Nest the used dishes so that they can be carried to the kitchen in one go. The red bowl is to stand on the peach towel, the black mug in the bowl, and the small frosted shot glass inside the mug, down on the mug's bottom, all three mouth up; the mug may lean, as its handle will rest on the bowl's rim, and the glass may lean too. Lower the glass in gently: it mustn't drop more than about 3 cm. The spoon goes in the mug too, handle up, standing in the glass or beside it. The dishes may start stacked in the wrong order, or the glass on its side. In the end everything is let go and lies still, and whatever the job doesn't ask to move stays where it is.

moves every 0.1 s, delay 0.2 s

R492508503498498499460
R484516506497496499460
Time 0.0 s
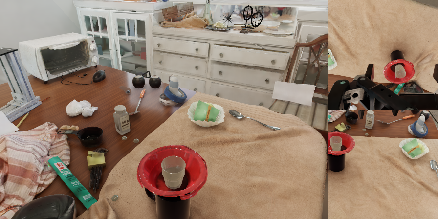C532 R570515325481598506468499405088e696469291

R468530511493492498460
R456541516490489498462
R445551519487486497472
R438557521486485496482
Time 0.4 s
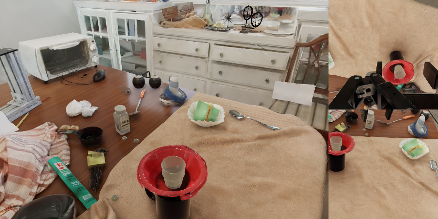C532 R564521328483598502472497404054e690465295

R434559521485484496492
R431558522485483496500
R429556523485483496500
R427556524485483496500
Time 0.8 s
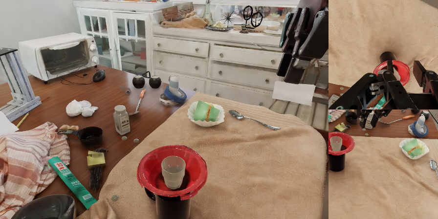C532 R549539334487598486486484402036e669456305

R426556524486483496500
R425556525486483496500
R425557525486483496500
R426557525485483496500
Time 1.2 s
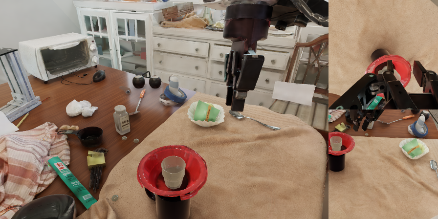C532 R531556340495596471501471404036e640455317

R430553524486484496500
R433550525486484496500
R443541522488487497500
R451532518489489498500
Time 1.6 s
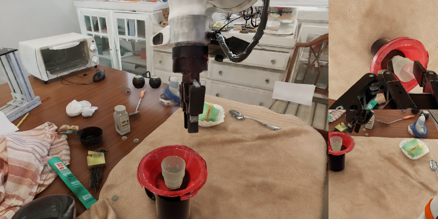C532 R513574346505591460513460409036e613466327

R466517511492492500500
R478505506494495501500
R487496503496497501500
R493491500497498501500
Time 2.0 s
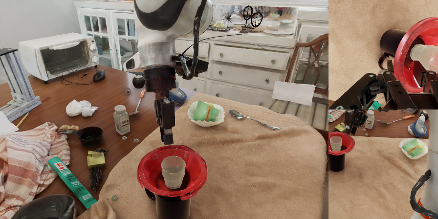C532 R503584350511588454519453414036e597478334

R496490499
R498492499
R499495500
R499499500
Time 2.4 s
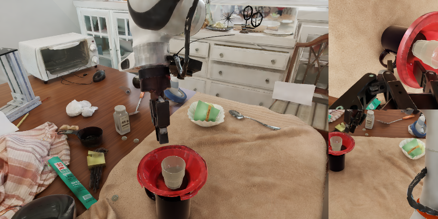C532 R501582350511588453521452415036e596481335

hold
hold
hold
hold
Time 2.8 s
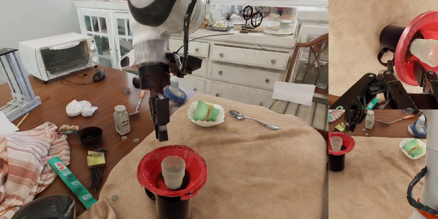C532 R501582351511587452521451416036e596481336

hold
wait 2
R503506497498501496500
R506512494496501492500
R506519491496501493500
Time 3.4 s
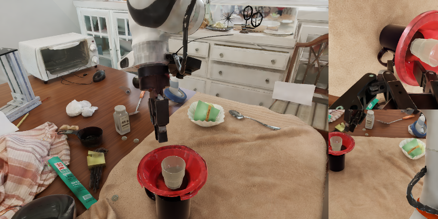C532 R501582350511587452521450416036e595482336

R504524489498502495500
R503525488499502497500
R503522488
R502517490
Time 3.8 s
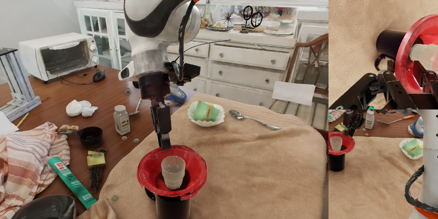C532 R503588347517584448519446418036e593484337

R501514492502502500500
R501509495502502500500
R501506497503502500500
R500504498503502500464
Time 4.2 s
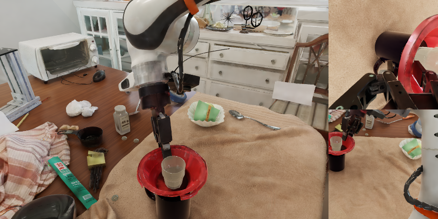C532 R504591345518583447519445419036e592486337

R500504499503502500464
R501504499503502500468
R501504499503502500478
R501503499502502500486
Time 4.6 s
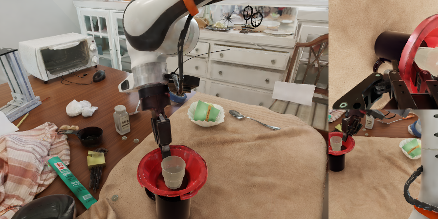C532 R504592344517583447519445419014e592486337

R502503499502502500486
R501487500502501500486
R500471501
R505456512
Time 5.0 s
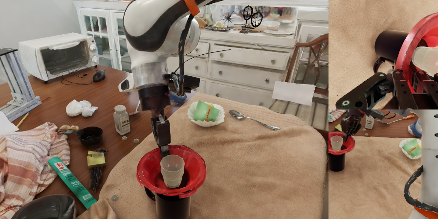C532 R503592344516584448517446418014e592485336

R511444523501499501490
R525461546
R537483565501499501490
R545508577500498501490
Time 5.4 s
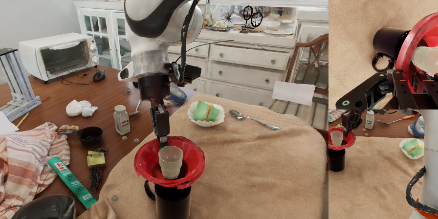C532 R503582348514586450517448416014e595482337

R550525580499497501490
R544542568499496502490
R533555557500496502490
R521559538500496501490
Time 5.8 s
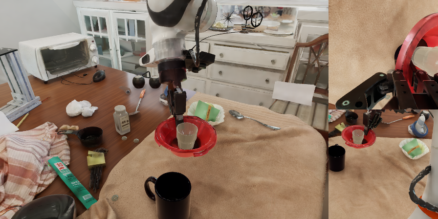C532 R516587372511586451516450415014e598482342

R512557524500496500490
R505537513500495500490
R501517507499495500490
R499501506499496501490
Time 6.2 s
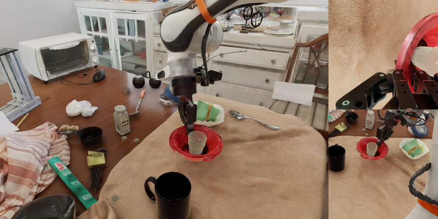C532 R522606380511587452517450415014e597487348

R497493506499496501490
R497491506500497501490
R497492506499497501490
R499493504499497500490
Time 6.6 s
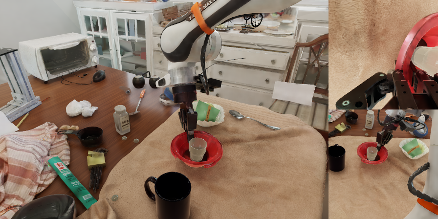C532 R522607381511587452518451415014e596489349

R501495502
R502498501
hold
R501502500
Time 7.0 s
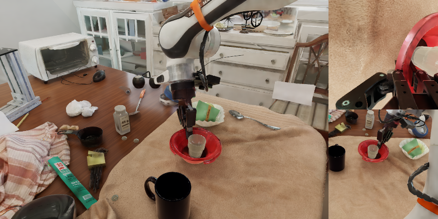C532 R522605382512587452520451415014e596489349

R500503499
R499502499
hold
hold
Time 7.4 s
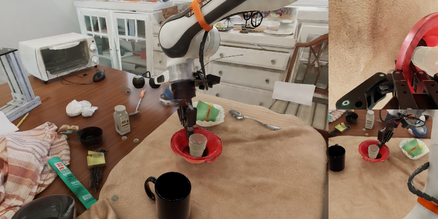C532 R522606382512586451520450416014e596490350

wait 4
R499504498
R498509495499500499490
R498515495
R498521496
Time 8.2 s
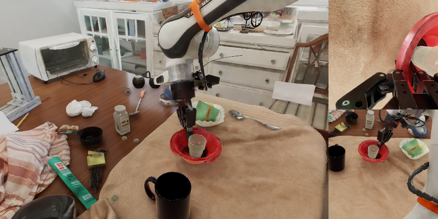C532 R522606382512586451520450416014e596490350

R497523498
R496522501
R495518502
R494514503
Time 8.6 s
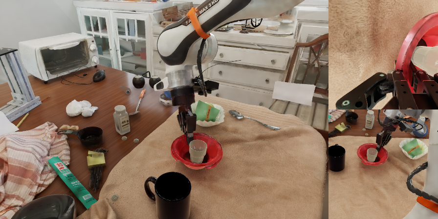C532 R523611380514585450519448417014e594493351

R494509503
R494506503
R494504503501500502521
R495505502501500502521
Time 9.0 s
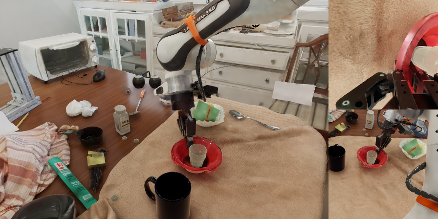C532 R523614380515585450519448417014e593495351

R495505502501500502520
R497504501501500501511
R497492507
R497479513
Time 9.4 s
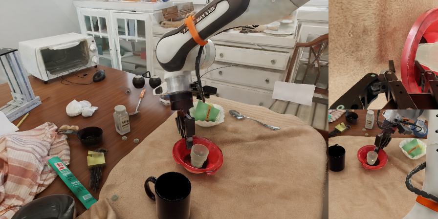C532 R521615381514586451520449416034e593495351

R496461519
R497448522500500499500
R504445507508500501500
R510446491515501502500
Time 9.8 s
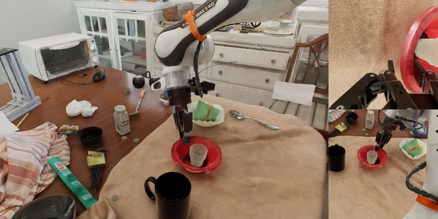C532 R518608385512586451521450416034e594493351

R517463471522501504500
R524478457527502505500
R530491453526502504500
R535497456523502503500
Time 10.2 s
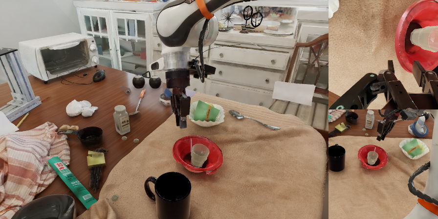C532 R515598385505594467524467409034e599483345

R534497470515502502500
R530496484508502501500
R525494495504503500500
R520494501502503499500
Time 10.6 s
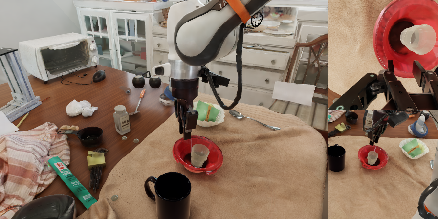C532 R519598374502599485526485405034e605472334

R515495501502503499500
R512495499
R510495498
R507496497
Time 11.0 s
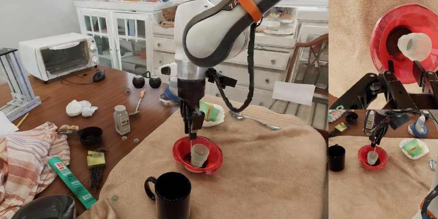C532 R522598375502599486524486404034e608469333

R503497497
hold
hold
R499502502
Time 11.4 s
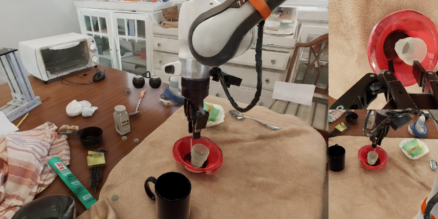C532 R524596374502599487523486404034e609468331

R499502502
R499502502
R498502501
R498502501
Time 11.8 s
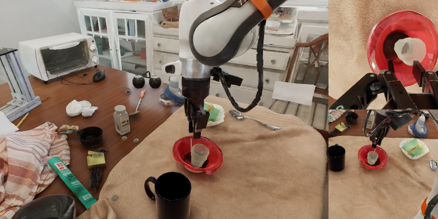C532 R524596374502599487522487403034e610468331

R498502501
R498502501
R498502501
R504505499501499505500
R509509498503499510500
R513514495503499511500
R516516490501500511500
R512515489499500508500
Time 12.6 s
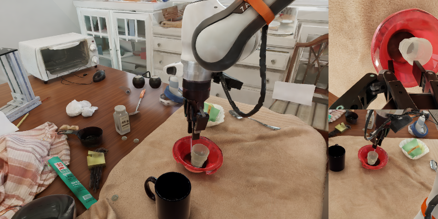C532 R524600376496600491523492403034e610468331

R508515489498500505500
R504514491498500503500
R500514493498499503500
R498513495498499502500
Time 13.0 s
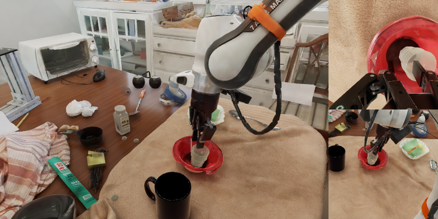C532 R527606374492599492523494403034e610467331

R498511496
R498507497
R498503498498500502500
R498500498498500502466
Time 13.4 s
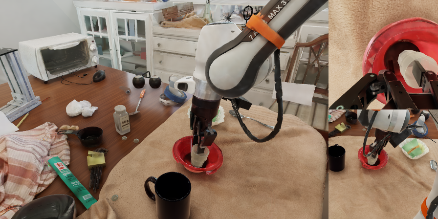C532 R528609373492599492524494403034e609468332

R498499498498500502466
R498499498498500502470
R498499498498500502480
R499499498498500502490
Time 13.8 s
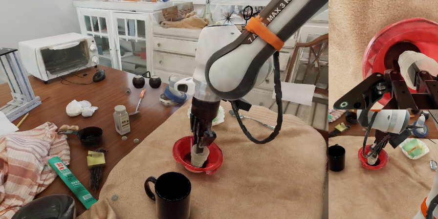C532 R527610373491599492524494403010e609469332

R499499499499500501494
R501485499499500501494
R503470498500500500494
R505450496
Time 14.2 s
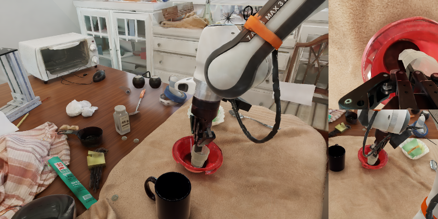C532 R527610373490599491524493403006e610468332

R509433494
R512424490
R514421487501502497494
R503433470503507495494
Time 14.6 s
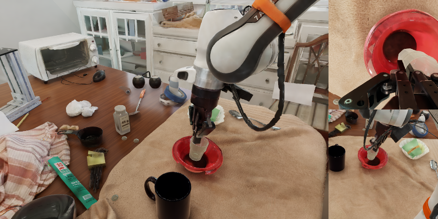C532 R525596372488599490525493403006e616464329

R491445454506511493494
R477461437508514491494
R468472428509515490494
R463482429510516489494
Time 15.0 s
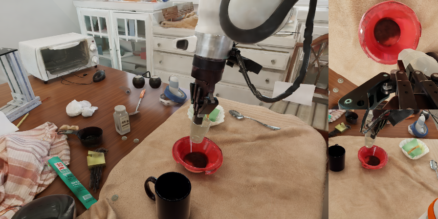C532 R522578362490599494518496402006e624459323

R461488435511517489494
R466505453510515491494
R471520469508513492494
R482521489506509494494
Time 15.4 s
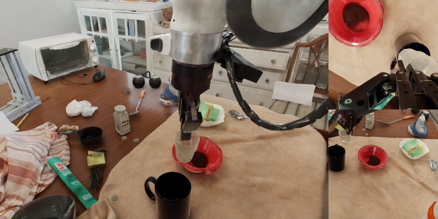C532 R511573337497600503505503400006e621459318

R490515502505506495494
R495505509504504496494
R498498509504503497494
R500495509504503497494
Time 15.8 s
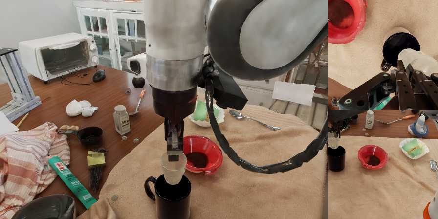C532 R507579332500600504500504400006e615462317

R501496508504503497494
R501497506503502498494
R500499503
hold
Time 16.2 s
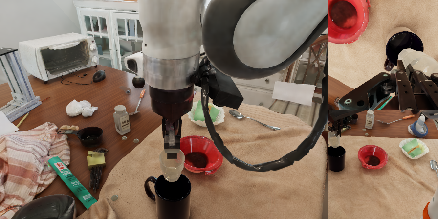C532 R507578335502600507498507400006e614463317

hold
hold
hold
hold
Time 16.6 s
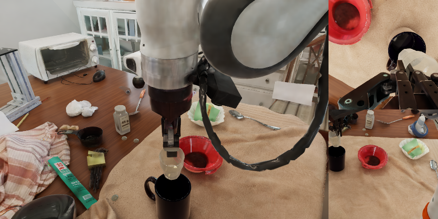C532 R507578335503600508498508400006e613463317

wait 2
R501513500
R501527500
R501539499501500500494
R501547499
R500546499
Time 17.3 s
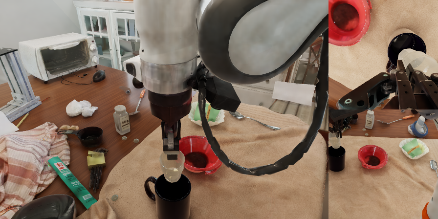C532 R507582335504600508498508400006e611464317

R500541498
R500534499
R500529499
R501526500
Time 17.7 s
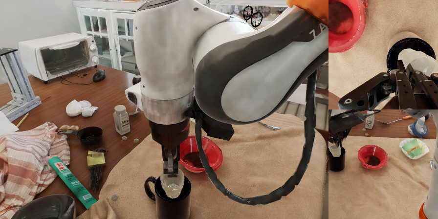C532 R507595334505599509498509400006e605468318

R501526499
R501524499
R501523499
R501518499
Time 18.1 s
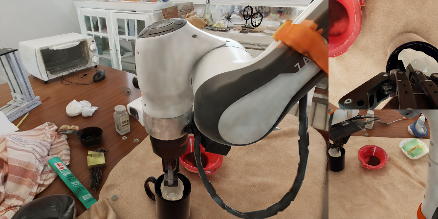C532 R507603334505599509498509400006e602470318

R500514499
R500508499
R500504499
R500502499500500502514
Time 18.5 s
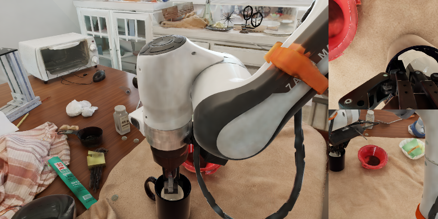C532 R507607334505599509498509400006e600472319

R500501499500500502507
R501501499500501502506
R502501499
R503487500
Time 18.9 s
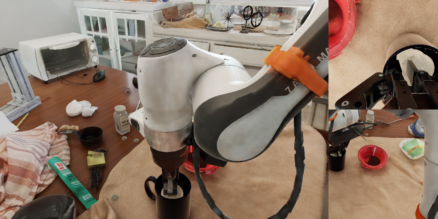C532 R506607334504600509498509400012e600472319

R504471500
R503450500
R505433500
R509440505497509499500
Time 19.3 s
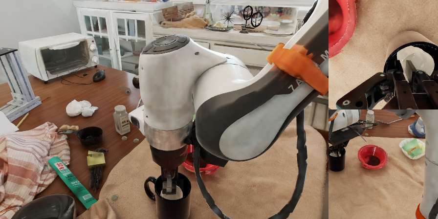C532 R506604334502600509497509400013e602470318

R512453509494518500500
R513479511491522500519
R514500512490523500519
R513507507492516499516
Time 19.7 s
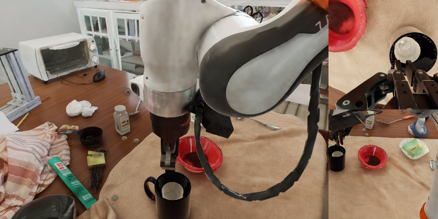C532 R506588337500600507484507401016e609466318

R508506501495510499506
R502502496496505500500
R499500494497502500500
R498499494497501500500
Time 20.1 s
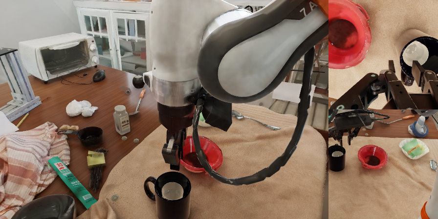C532 R510591340502600503472503404032e610465320

R498499494497501500500
R499499495
R499499496
R499499498
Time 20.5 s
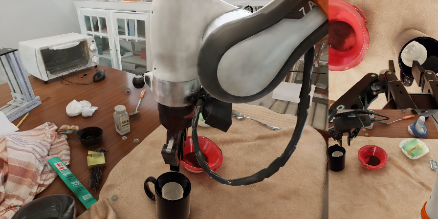C532 R510591339502600501470502405032e610465320

hold
hold
R500499502
R500499502
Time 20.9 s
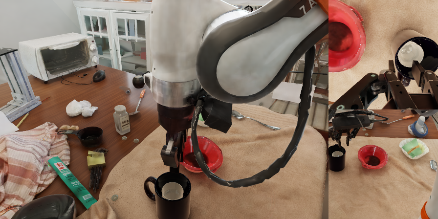C532 R510591338502600500470501405032e610465320

hold
hold
hold
hold
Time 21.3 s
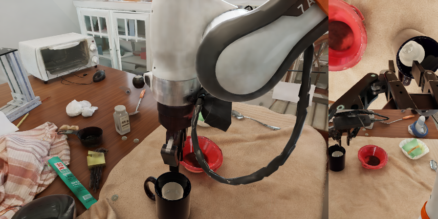C532 R509590339502600500471501404032e610465320

hold
hold
hold
R500511500
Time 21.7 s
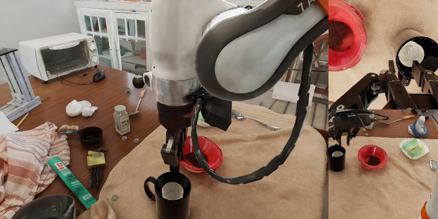C532 R510590339502600500471501404032e609466320

R500521501499499501500
R500529501
R498532501
R498531501
R498528500
R499521500
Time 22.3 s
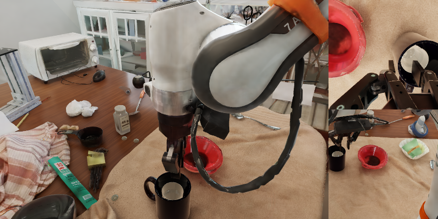C532 R510598339503600499472500404032e606468321

R499515500
R499509500
R499505500
R499503500501500502468
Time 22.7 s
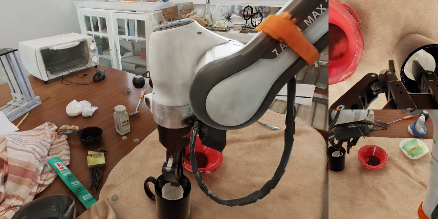C532 R510603339504600499472500404032e603470321

R499502500501500502468
R500502500501500502472
R501502500501500501482
R502501500500500501492
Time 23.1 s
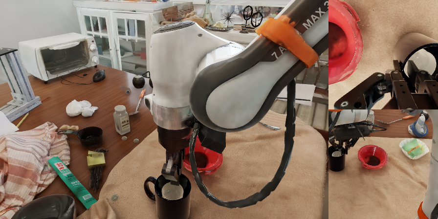C532 R509604339502600499472500404008e603470321

R502501500500500500493
R502501500500500500493
R502501500
R501485500
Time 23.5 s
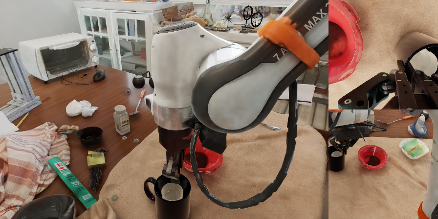C532 R509604339502600499472500404008e603470321

R501469500
R503446504500496501493
R505424508500491502493
R509415517501480505493
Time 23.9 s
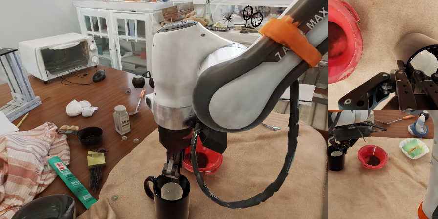C532 R509601339501600499472500404007e606468321

R514416524501472508493
R519437529501466509493
R523457530501463509493
R522476528500462509493
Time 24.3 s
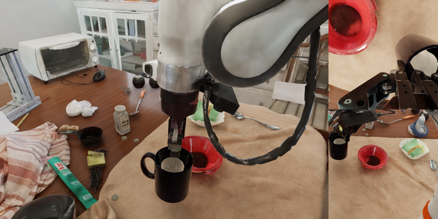C532 R510582346493600500496500400007e616462321

R518486527500461511493
R514489526500461512493
R512489526501460513493
R511487526501460513493
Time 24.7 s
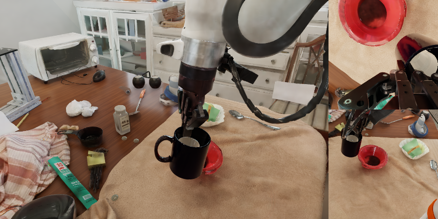C532 R517580355486599495534501406007e624459322

R509486526501460513493
R509485526501460514493
R508485527501460514493
R507485527501461514493
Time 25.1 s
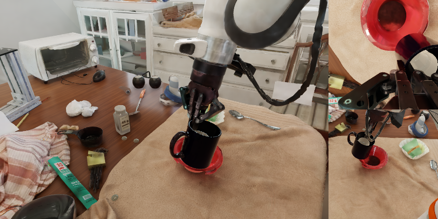C532 R521581364478597488568506427007e626458325

R507485526500462513493
R504485520499468510493
R501485517499472508493
R494485511498482506493
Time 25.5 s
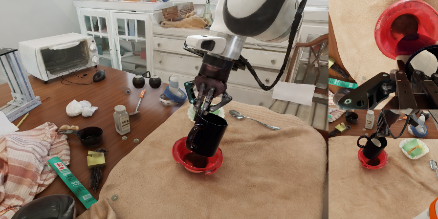C532 R527581372473594481588517456007e627459327

R490485505498489504493
R487485501497494503493
R487485500497496502493
R488485500497497502493
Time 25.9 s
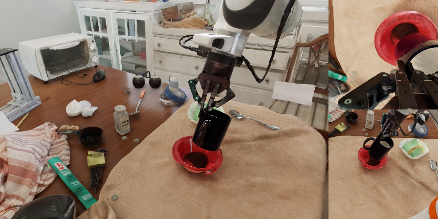C532 R528581375472593478593520469007e627459329

R488485500497498502493
R490487500498498502493
R494491501
R498496501
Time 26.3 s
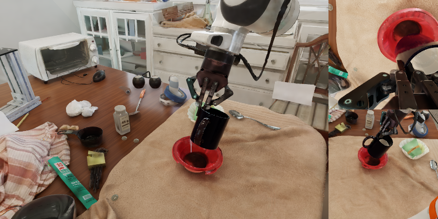C532 R526578375471593476593521471007e627459329

R500500500
R501502499
R501502498
R500501498
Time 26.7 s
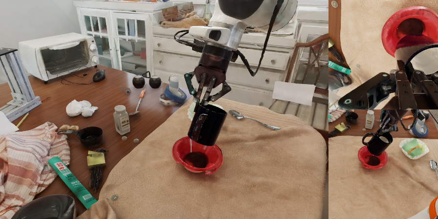C532 R525577375471592475593522471007e627459329

hold
hold
hold
hold
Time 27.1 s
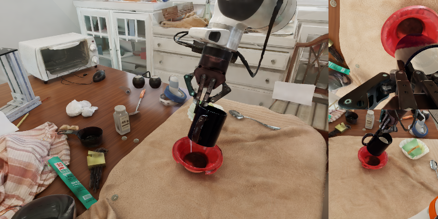C532 R525578375471592474593521472007e626459329

hold
R497513499499498498493
R493526498498494497493
R491536499498494497493
R490543501498495498493
R490540502499497499493
R490536504
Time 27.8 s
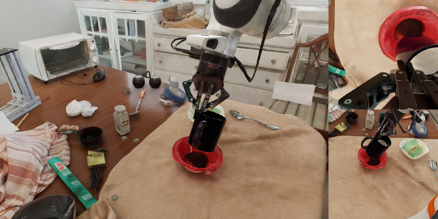C532 R524585374475593472595519475007e622461332

R490530504
R490525503
R491519502
R493514502
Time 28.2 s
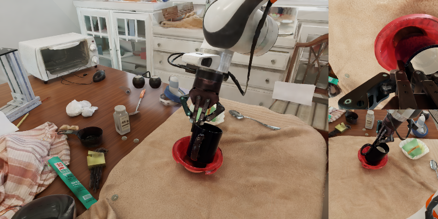C532 R523595374476593471595518476007e617465335

R494508502
R495505501
R495503501
R496502501
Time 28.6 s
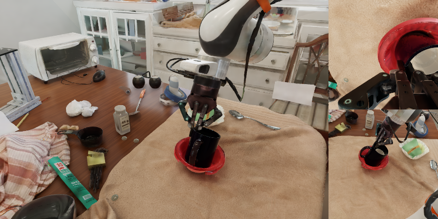C532 R523598375476593471595518476007e615467336

R496502501
R496502501
R497502501500500501518
R498502501500500500518
R499502501500500500517
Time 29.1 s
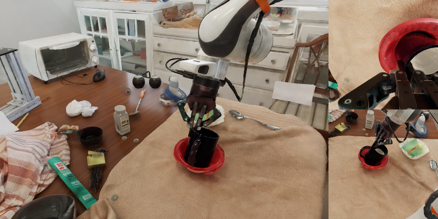C532 R521598375475593471595519476012e614467336

R501503501500500499508
R506491504
R510477508
R519460515499504499500
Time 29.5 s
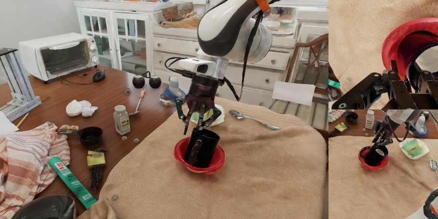C532 R521597375474592472595519476025e615466337

R529446519499508499500
R543451523497519499500
R555463523496528498500
R564485519494534498509
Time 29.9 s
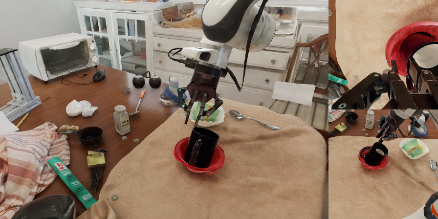C532 R523586383470592473593521469025e620464335

R565502516493537499509
R563513516494539499506
R560518516494539499500
R557519515494540500500
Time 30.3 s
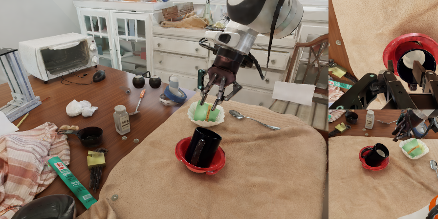C532 R539584392462590480576519438034e629459333

R555517515494540500500
R554516516494540500500
R553515516494539500500
R552514516494539501500
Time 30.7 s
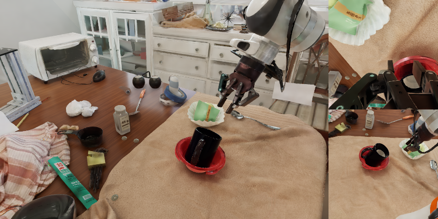C532 R554591400455589492546515412034e633458332

R551514517494539501500
R551514517494539501500
R551515518494539501500
R551517520494539501500
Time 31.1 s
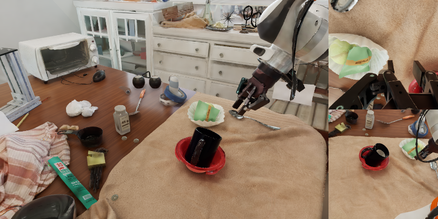C532 R569597408453588507503510401034e634458333

R551519521494539501500
R550521522493537501500
R549522523493536500500
R542519521494530500500
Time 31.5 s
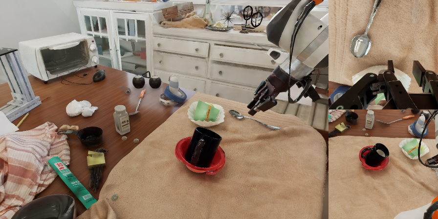C532 R582601414456588519469505405034e634459336

R534516520496525500500
R520510514498517500500
R511505509499510500500
R504502505499505499500
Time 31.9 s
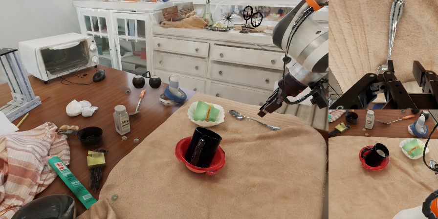C532 R593606419462589525445500416034e633461339

R503500503
R503499503
R503499502
R502500501
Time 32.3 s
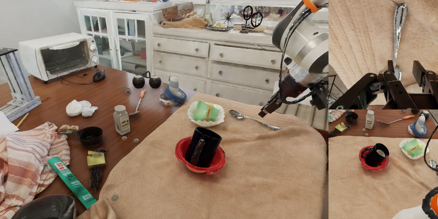C532 R594607421463589526442500419034e632461340

hold
hold
hold
hold
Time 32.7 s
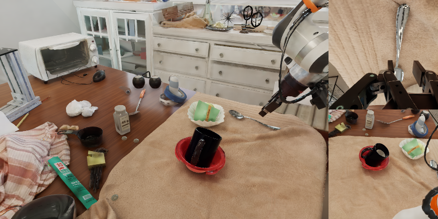C532 R594607421463589526441500419034e632461340

hold
hold
hold
R497509503501499501500
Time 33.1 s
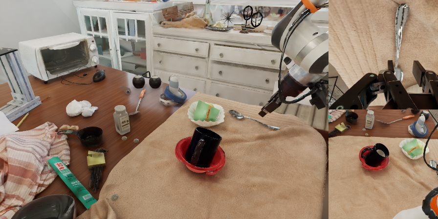C532 R594607421464589526442500419034e631462341

R493518506
R490524508
R487528510501498501500
R485527510501497502500
R485524510501498502500
R487518509501498502500
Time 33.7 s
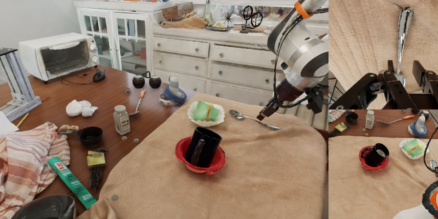C532 R593614422464590526442501419034e627465345

R488513507501499503500
R490507505501499503500
R491503504501499503500
R492500503501499503500
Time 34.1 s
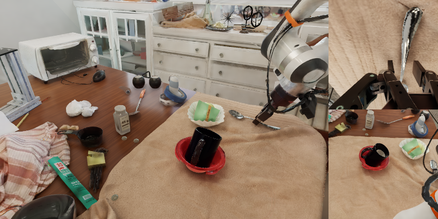C532 R591619424465590526442501418034e623468349

R493499502501499503500
R493499501501499503500
R494499501501499503500
R495499501501499503500
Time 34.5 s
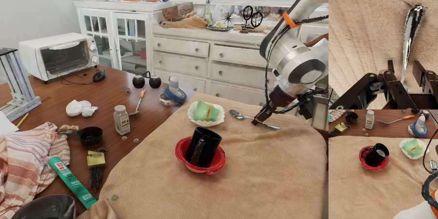C532 R591619424464590526442501418034e623469349

R497499501
hold
hold
hold
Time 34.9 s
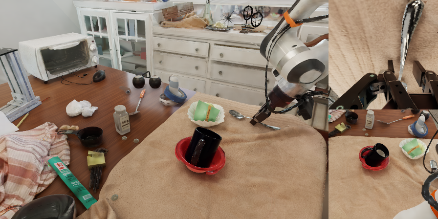C532 R589619424462589526443500418034e623469349

hold
hold
R500500499500500500466
R499500499500500500466
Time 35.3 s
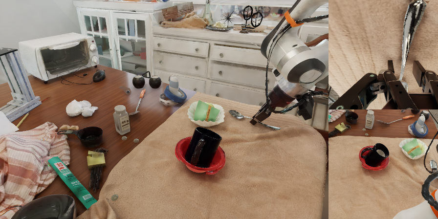C532 R590619424462589527443500418034e623469350

R499500499500500500469
R499500499500500500479
R499500499500500500490
R499500499500500500495
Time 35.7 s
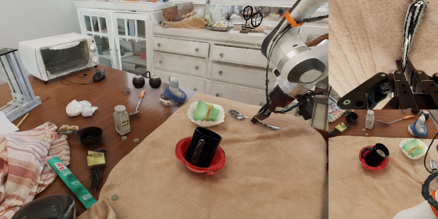C532 R590619425462588527443500418006e623469350

R499500499500500500495
R499500499500500500495
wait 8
R501485500
R501469500
R499447498499499498495
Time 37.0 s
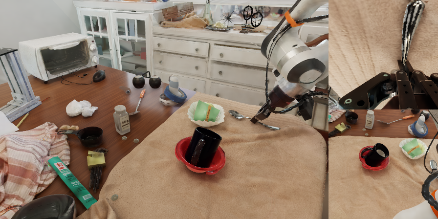C532 R589619424462588527443500418006e624468349

R499428495499498497495
R497420490499498497495
R497429484500498497495
R499434480499498497495
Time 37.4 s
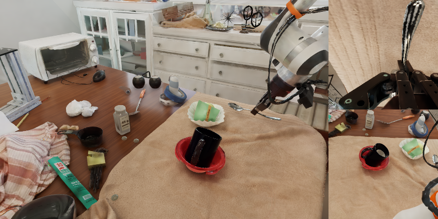C532 R588605427463590524446501416006e630463342

R502448479499499497495
R499447479498497496495
R499456479497497496495
R496442478497495494495
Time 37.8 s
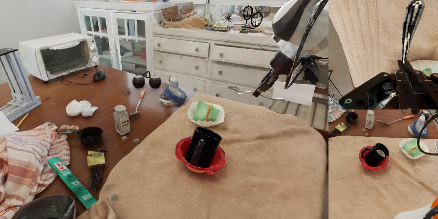C532 R586587425466591524450504414006e641456330

R489443472496489487495
R482443466495483481495
R474459464495479476495
R471477466496477473495
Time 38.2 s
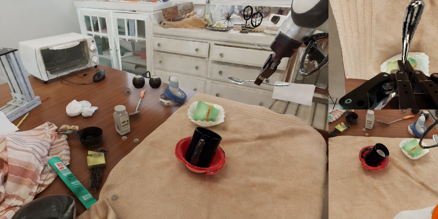C532 R581572419473595517462505408006e649454322

R471495470496477471495
R471505473496476471495
R469510477496476470495
R467510479497476470495
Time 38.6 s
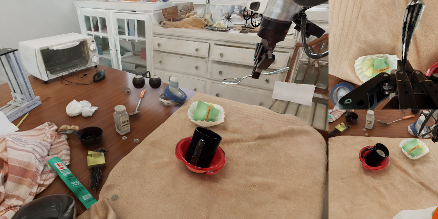C532 R572566406495600508491507401006e647454319

R465510481497475470495
R464508481497475470495
R465507483497475471495
R465507484498475472495
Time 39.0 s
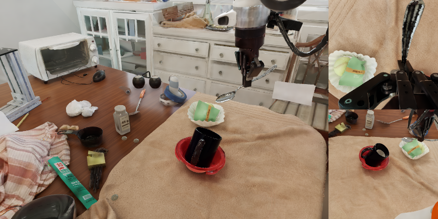C532 R562568395521598505519501402006e636456325

R470506489499479476495
R473504493500482479495
R483502501501489486495
R491499508502495491495
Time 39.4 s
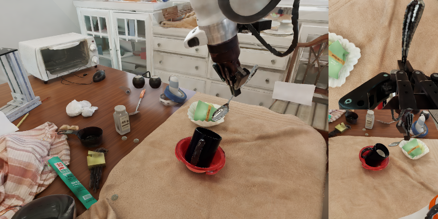C532 R553571387542590509542490410006e623461331

R498497511502498495495
R501495512503500496495
R502495511503500497495
R503496510504500497495
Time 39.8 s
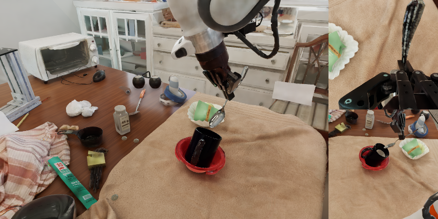C532 R550572386546588510545486412006e618464333

R502498508503500498495
R501500505
R501500502
hold
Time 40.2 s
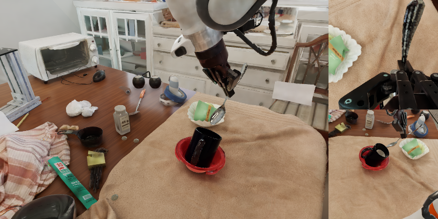C532 R551570389548587512546487412006e617464333

hold
hold
hold
R495511494498500500495
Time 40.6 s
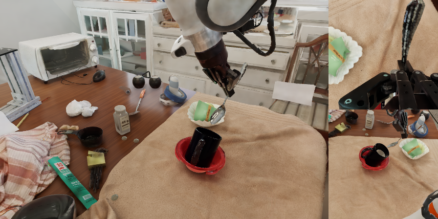C532 R551571389548587513545487412006e617464333

R491522489495500500495
R486532486495500500495
R481539484496501501495
R479539484497501502495
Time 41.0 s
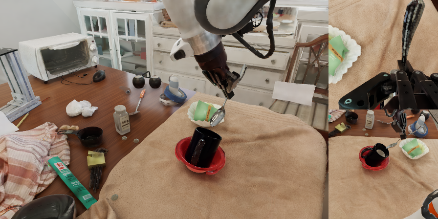C532 R550574387550586512546486412006e615466334

R478536484497501503495
R480530486497501503495
R481526488498501503495
R483522489498502504495
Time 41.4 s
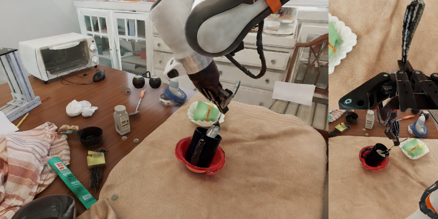C532 R546584384551585511546484412006e609470336

R484520490498502504495
R487516491498501504495
R489513492498501503495
R491509493498501503495
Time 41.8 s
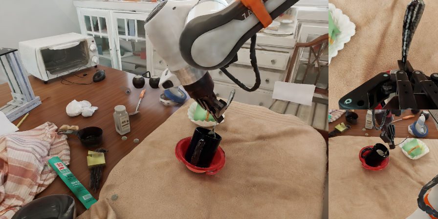C532 R543589382550586511545484412006e606472337

R492506494498501503495
R493504495498501503523
R494504496498501503523
R494504496498501503521
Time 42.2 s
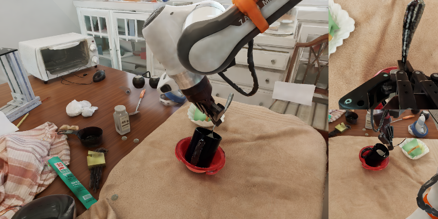C532 R542591381551586511545484412007e605473337

R495504495498501503511
R497503496498501502500
R499502498
hold
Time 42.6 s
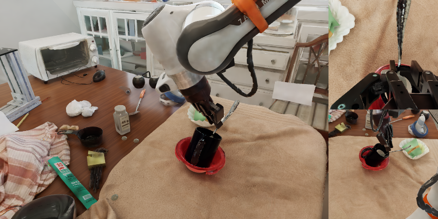C532 R541591380549587510545484412028e605473337

hold
hold
hold
hold
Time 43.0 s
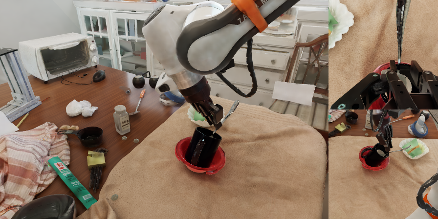C532 R541592380548587509544484412028e605473338

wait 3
R495489499
R489478498
R481462497
R476448497
R473438497
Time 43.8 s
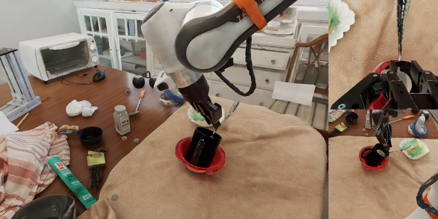C532 R538589380547588509545485412028e605473337

R472433498
R475439499499499498540
R478447499499499498540
R486467500499499498540
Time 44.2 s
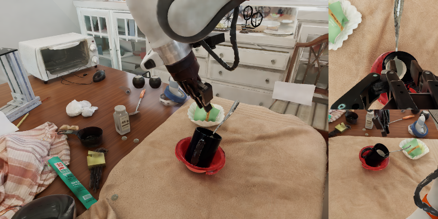C532 R530572379547588509545485412031e604473336

R492484500499499498540
R497495500499500497538
R500500499499500497528
R500499499499500497519
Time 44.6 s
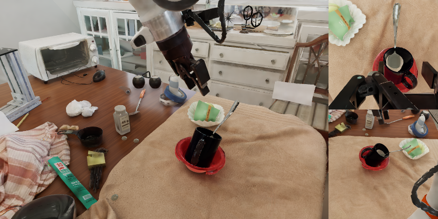C532 R526563379546588509545486412069e603474335

R500497499499500497510
R500496499
R500497500
hold
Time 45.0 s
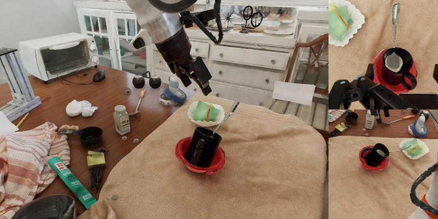C532 R526564379548587508545484412088e602475336

hold
hold
hold
hold
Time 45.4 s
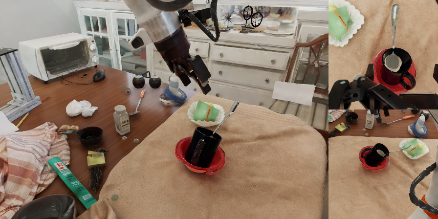C532 R526563379549587508545483412088e602475336

hold
hold
hold
hold
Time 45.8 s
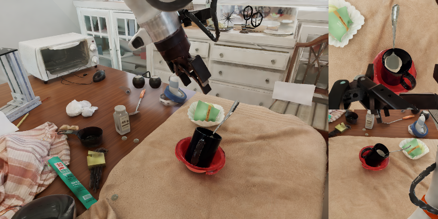C532 R526563379549587508545483412088e601475336

hold
hold
hold
hold
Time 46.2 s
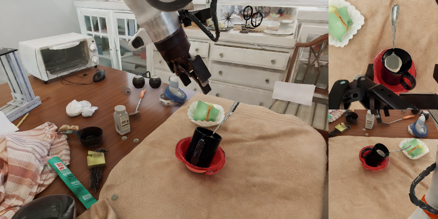C532 R526563379549587508545483412088e601475336

hold
hold
hold
hold
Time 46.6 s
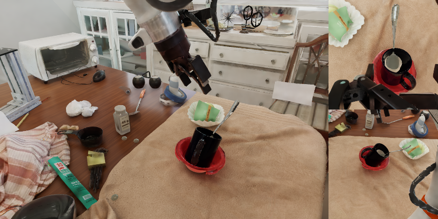C532 R526563379549587508545483412088e601475336

done
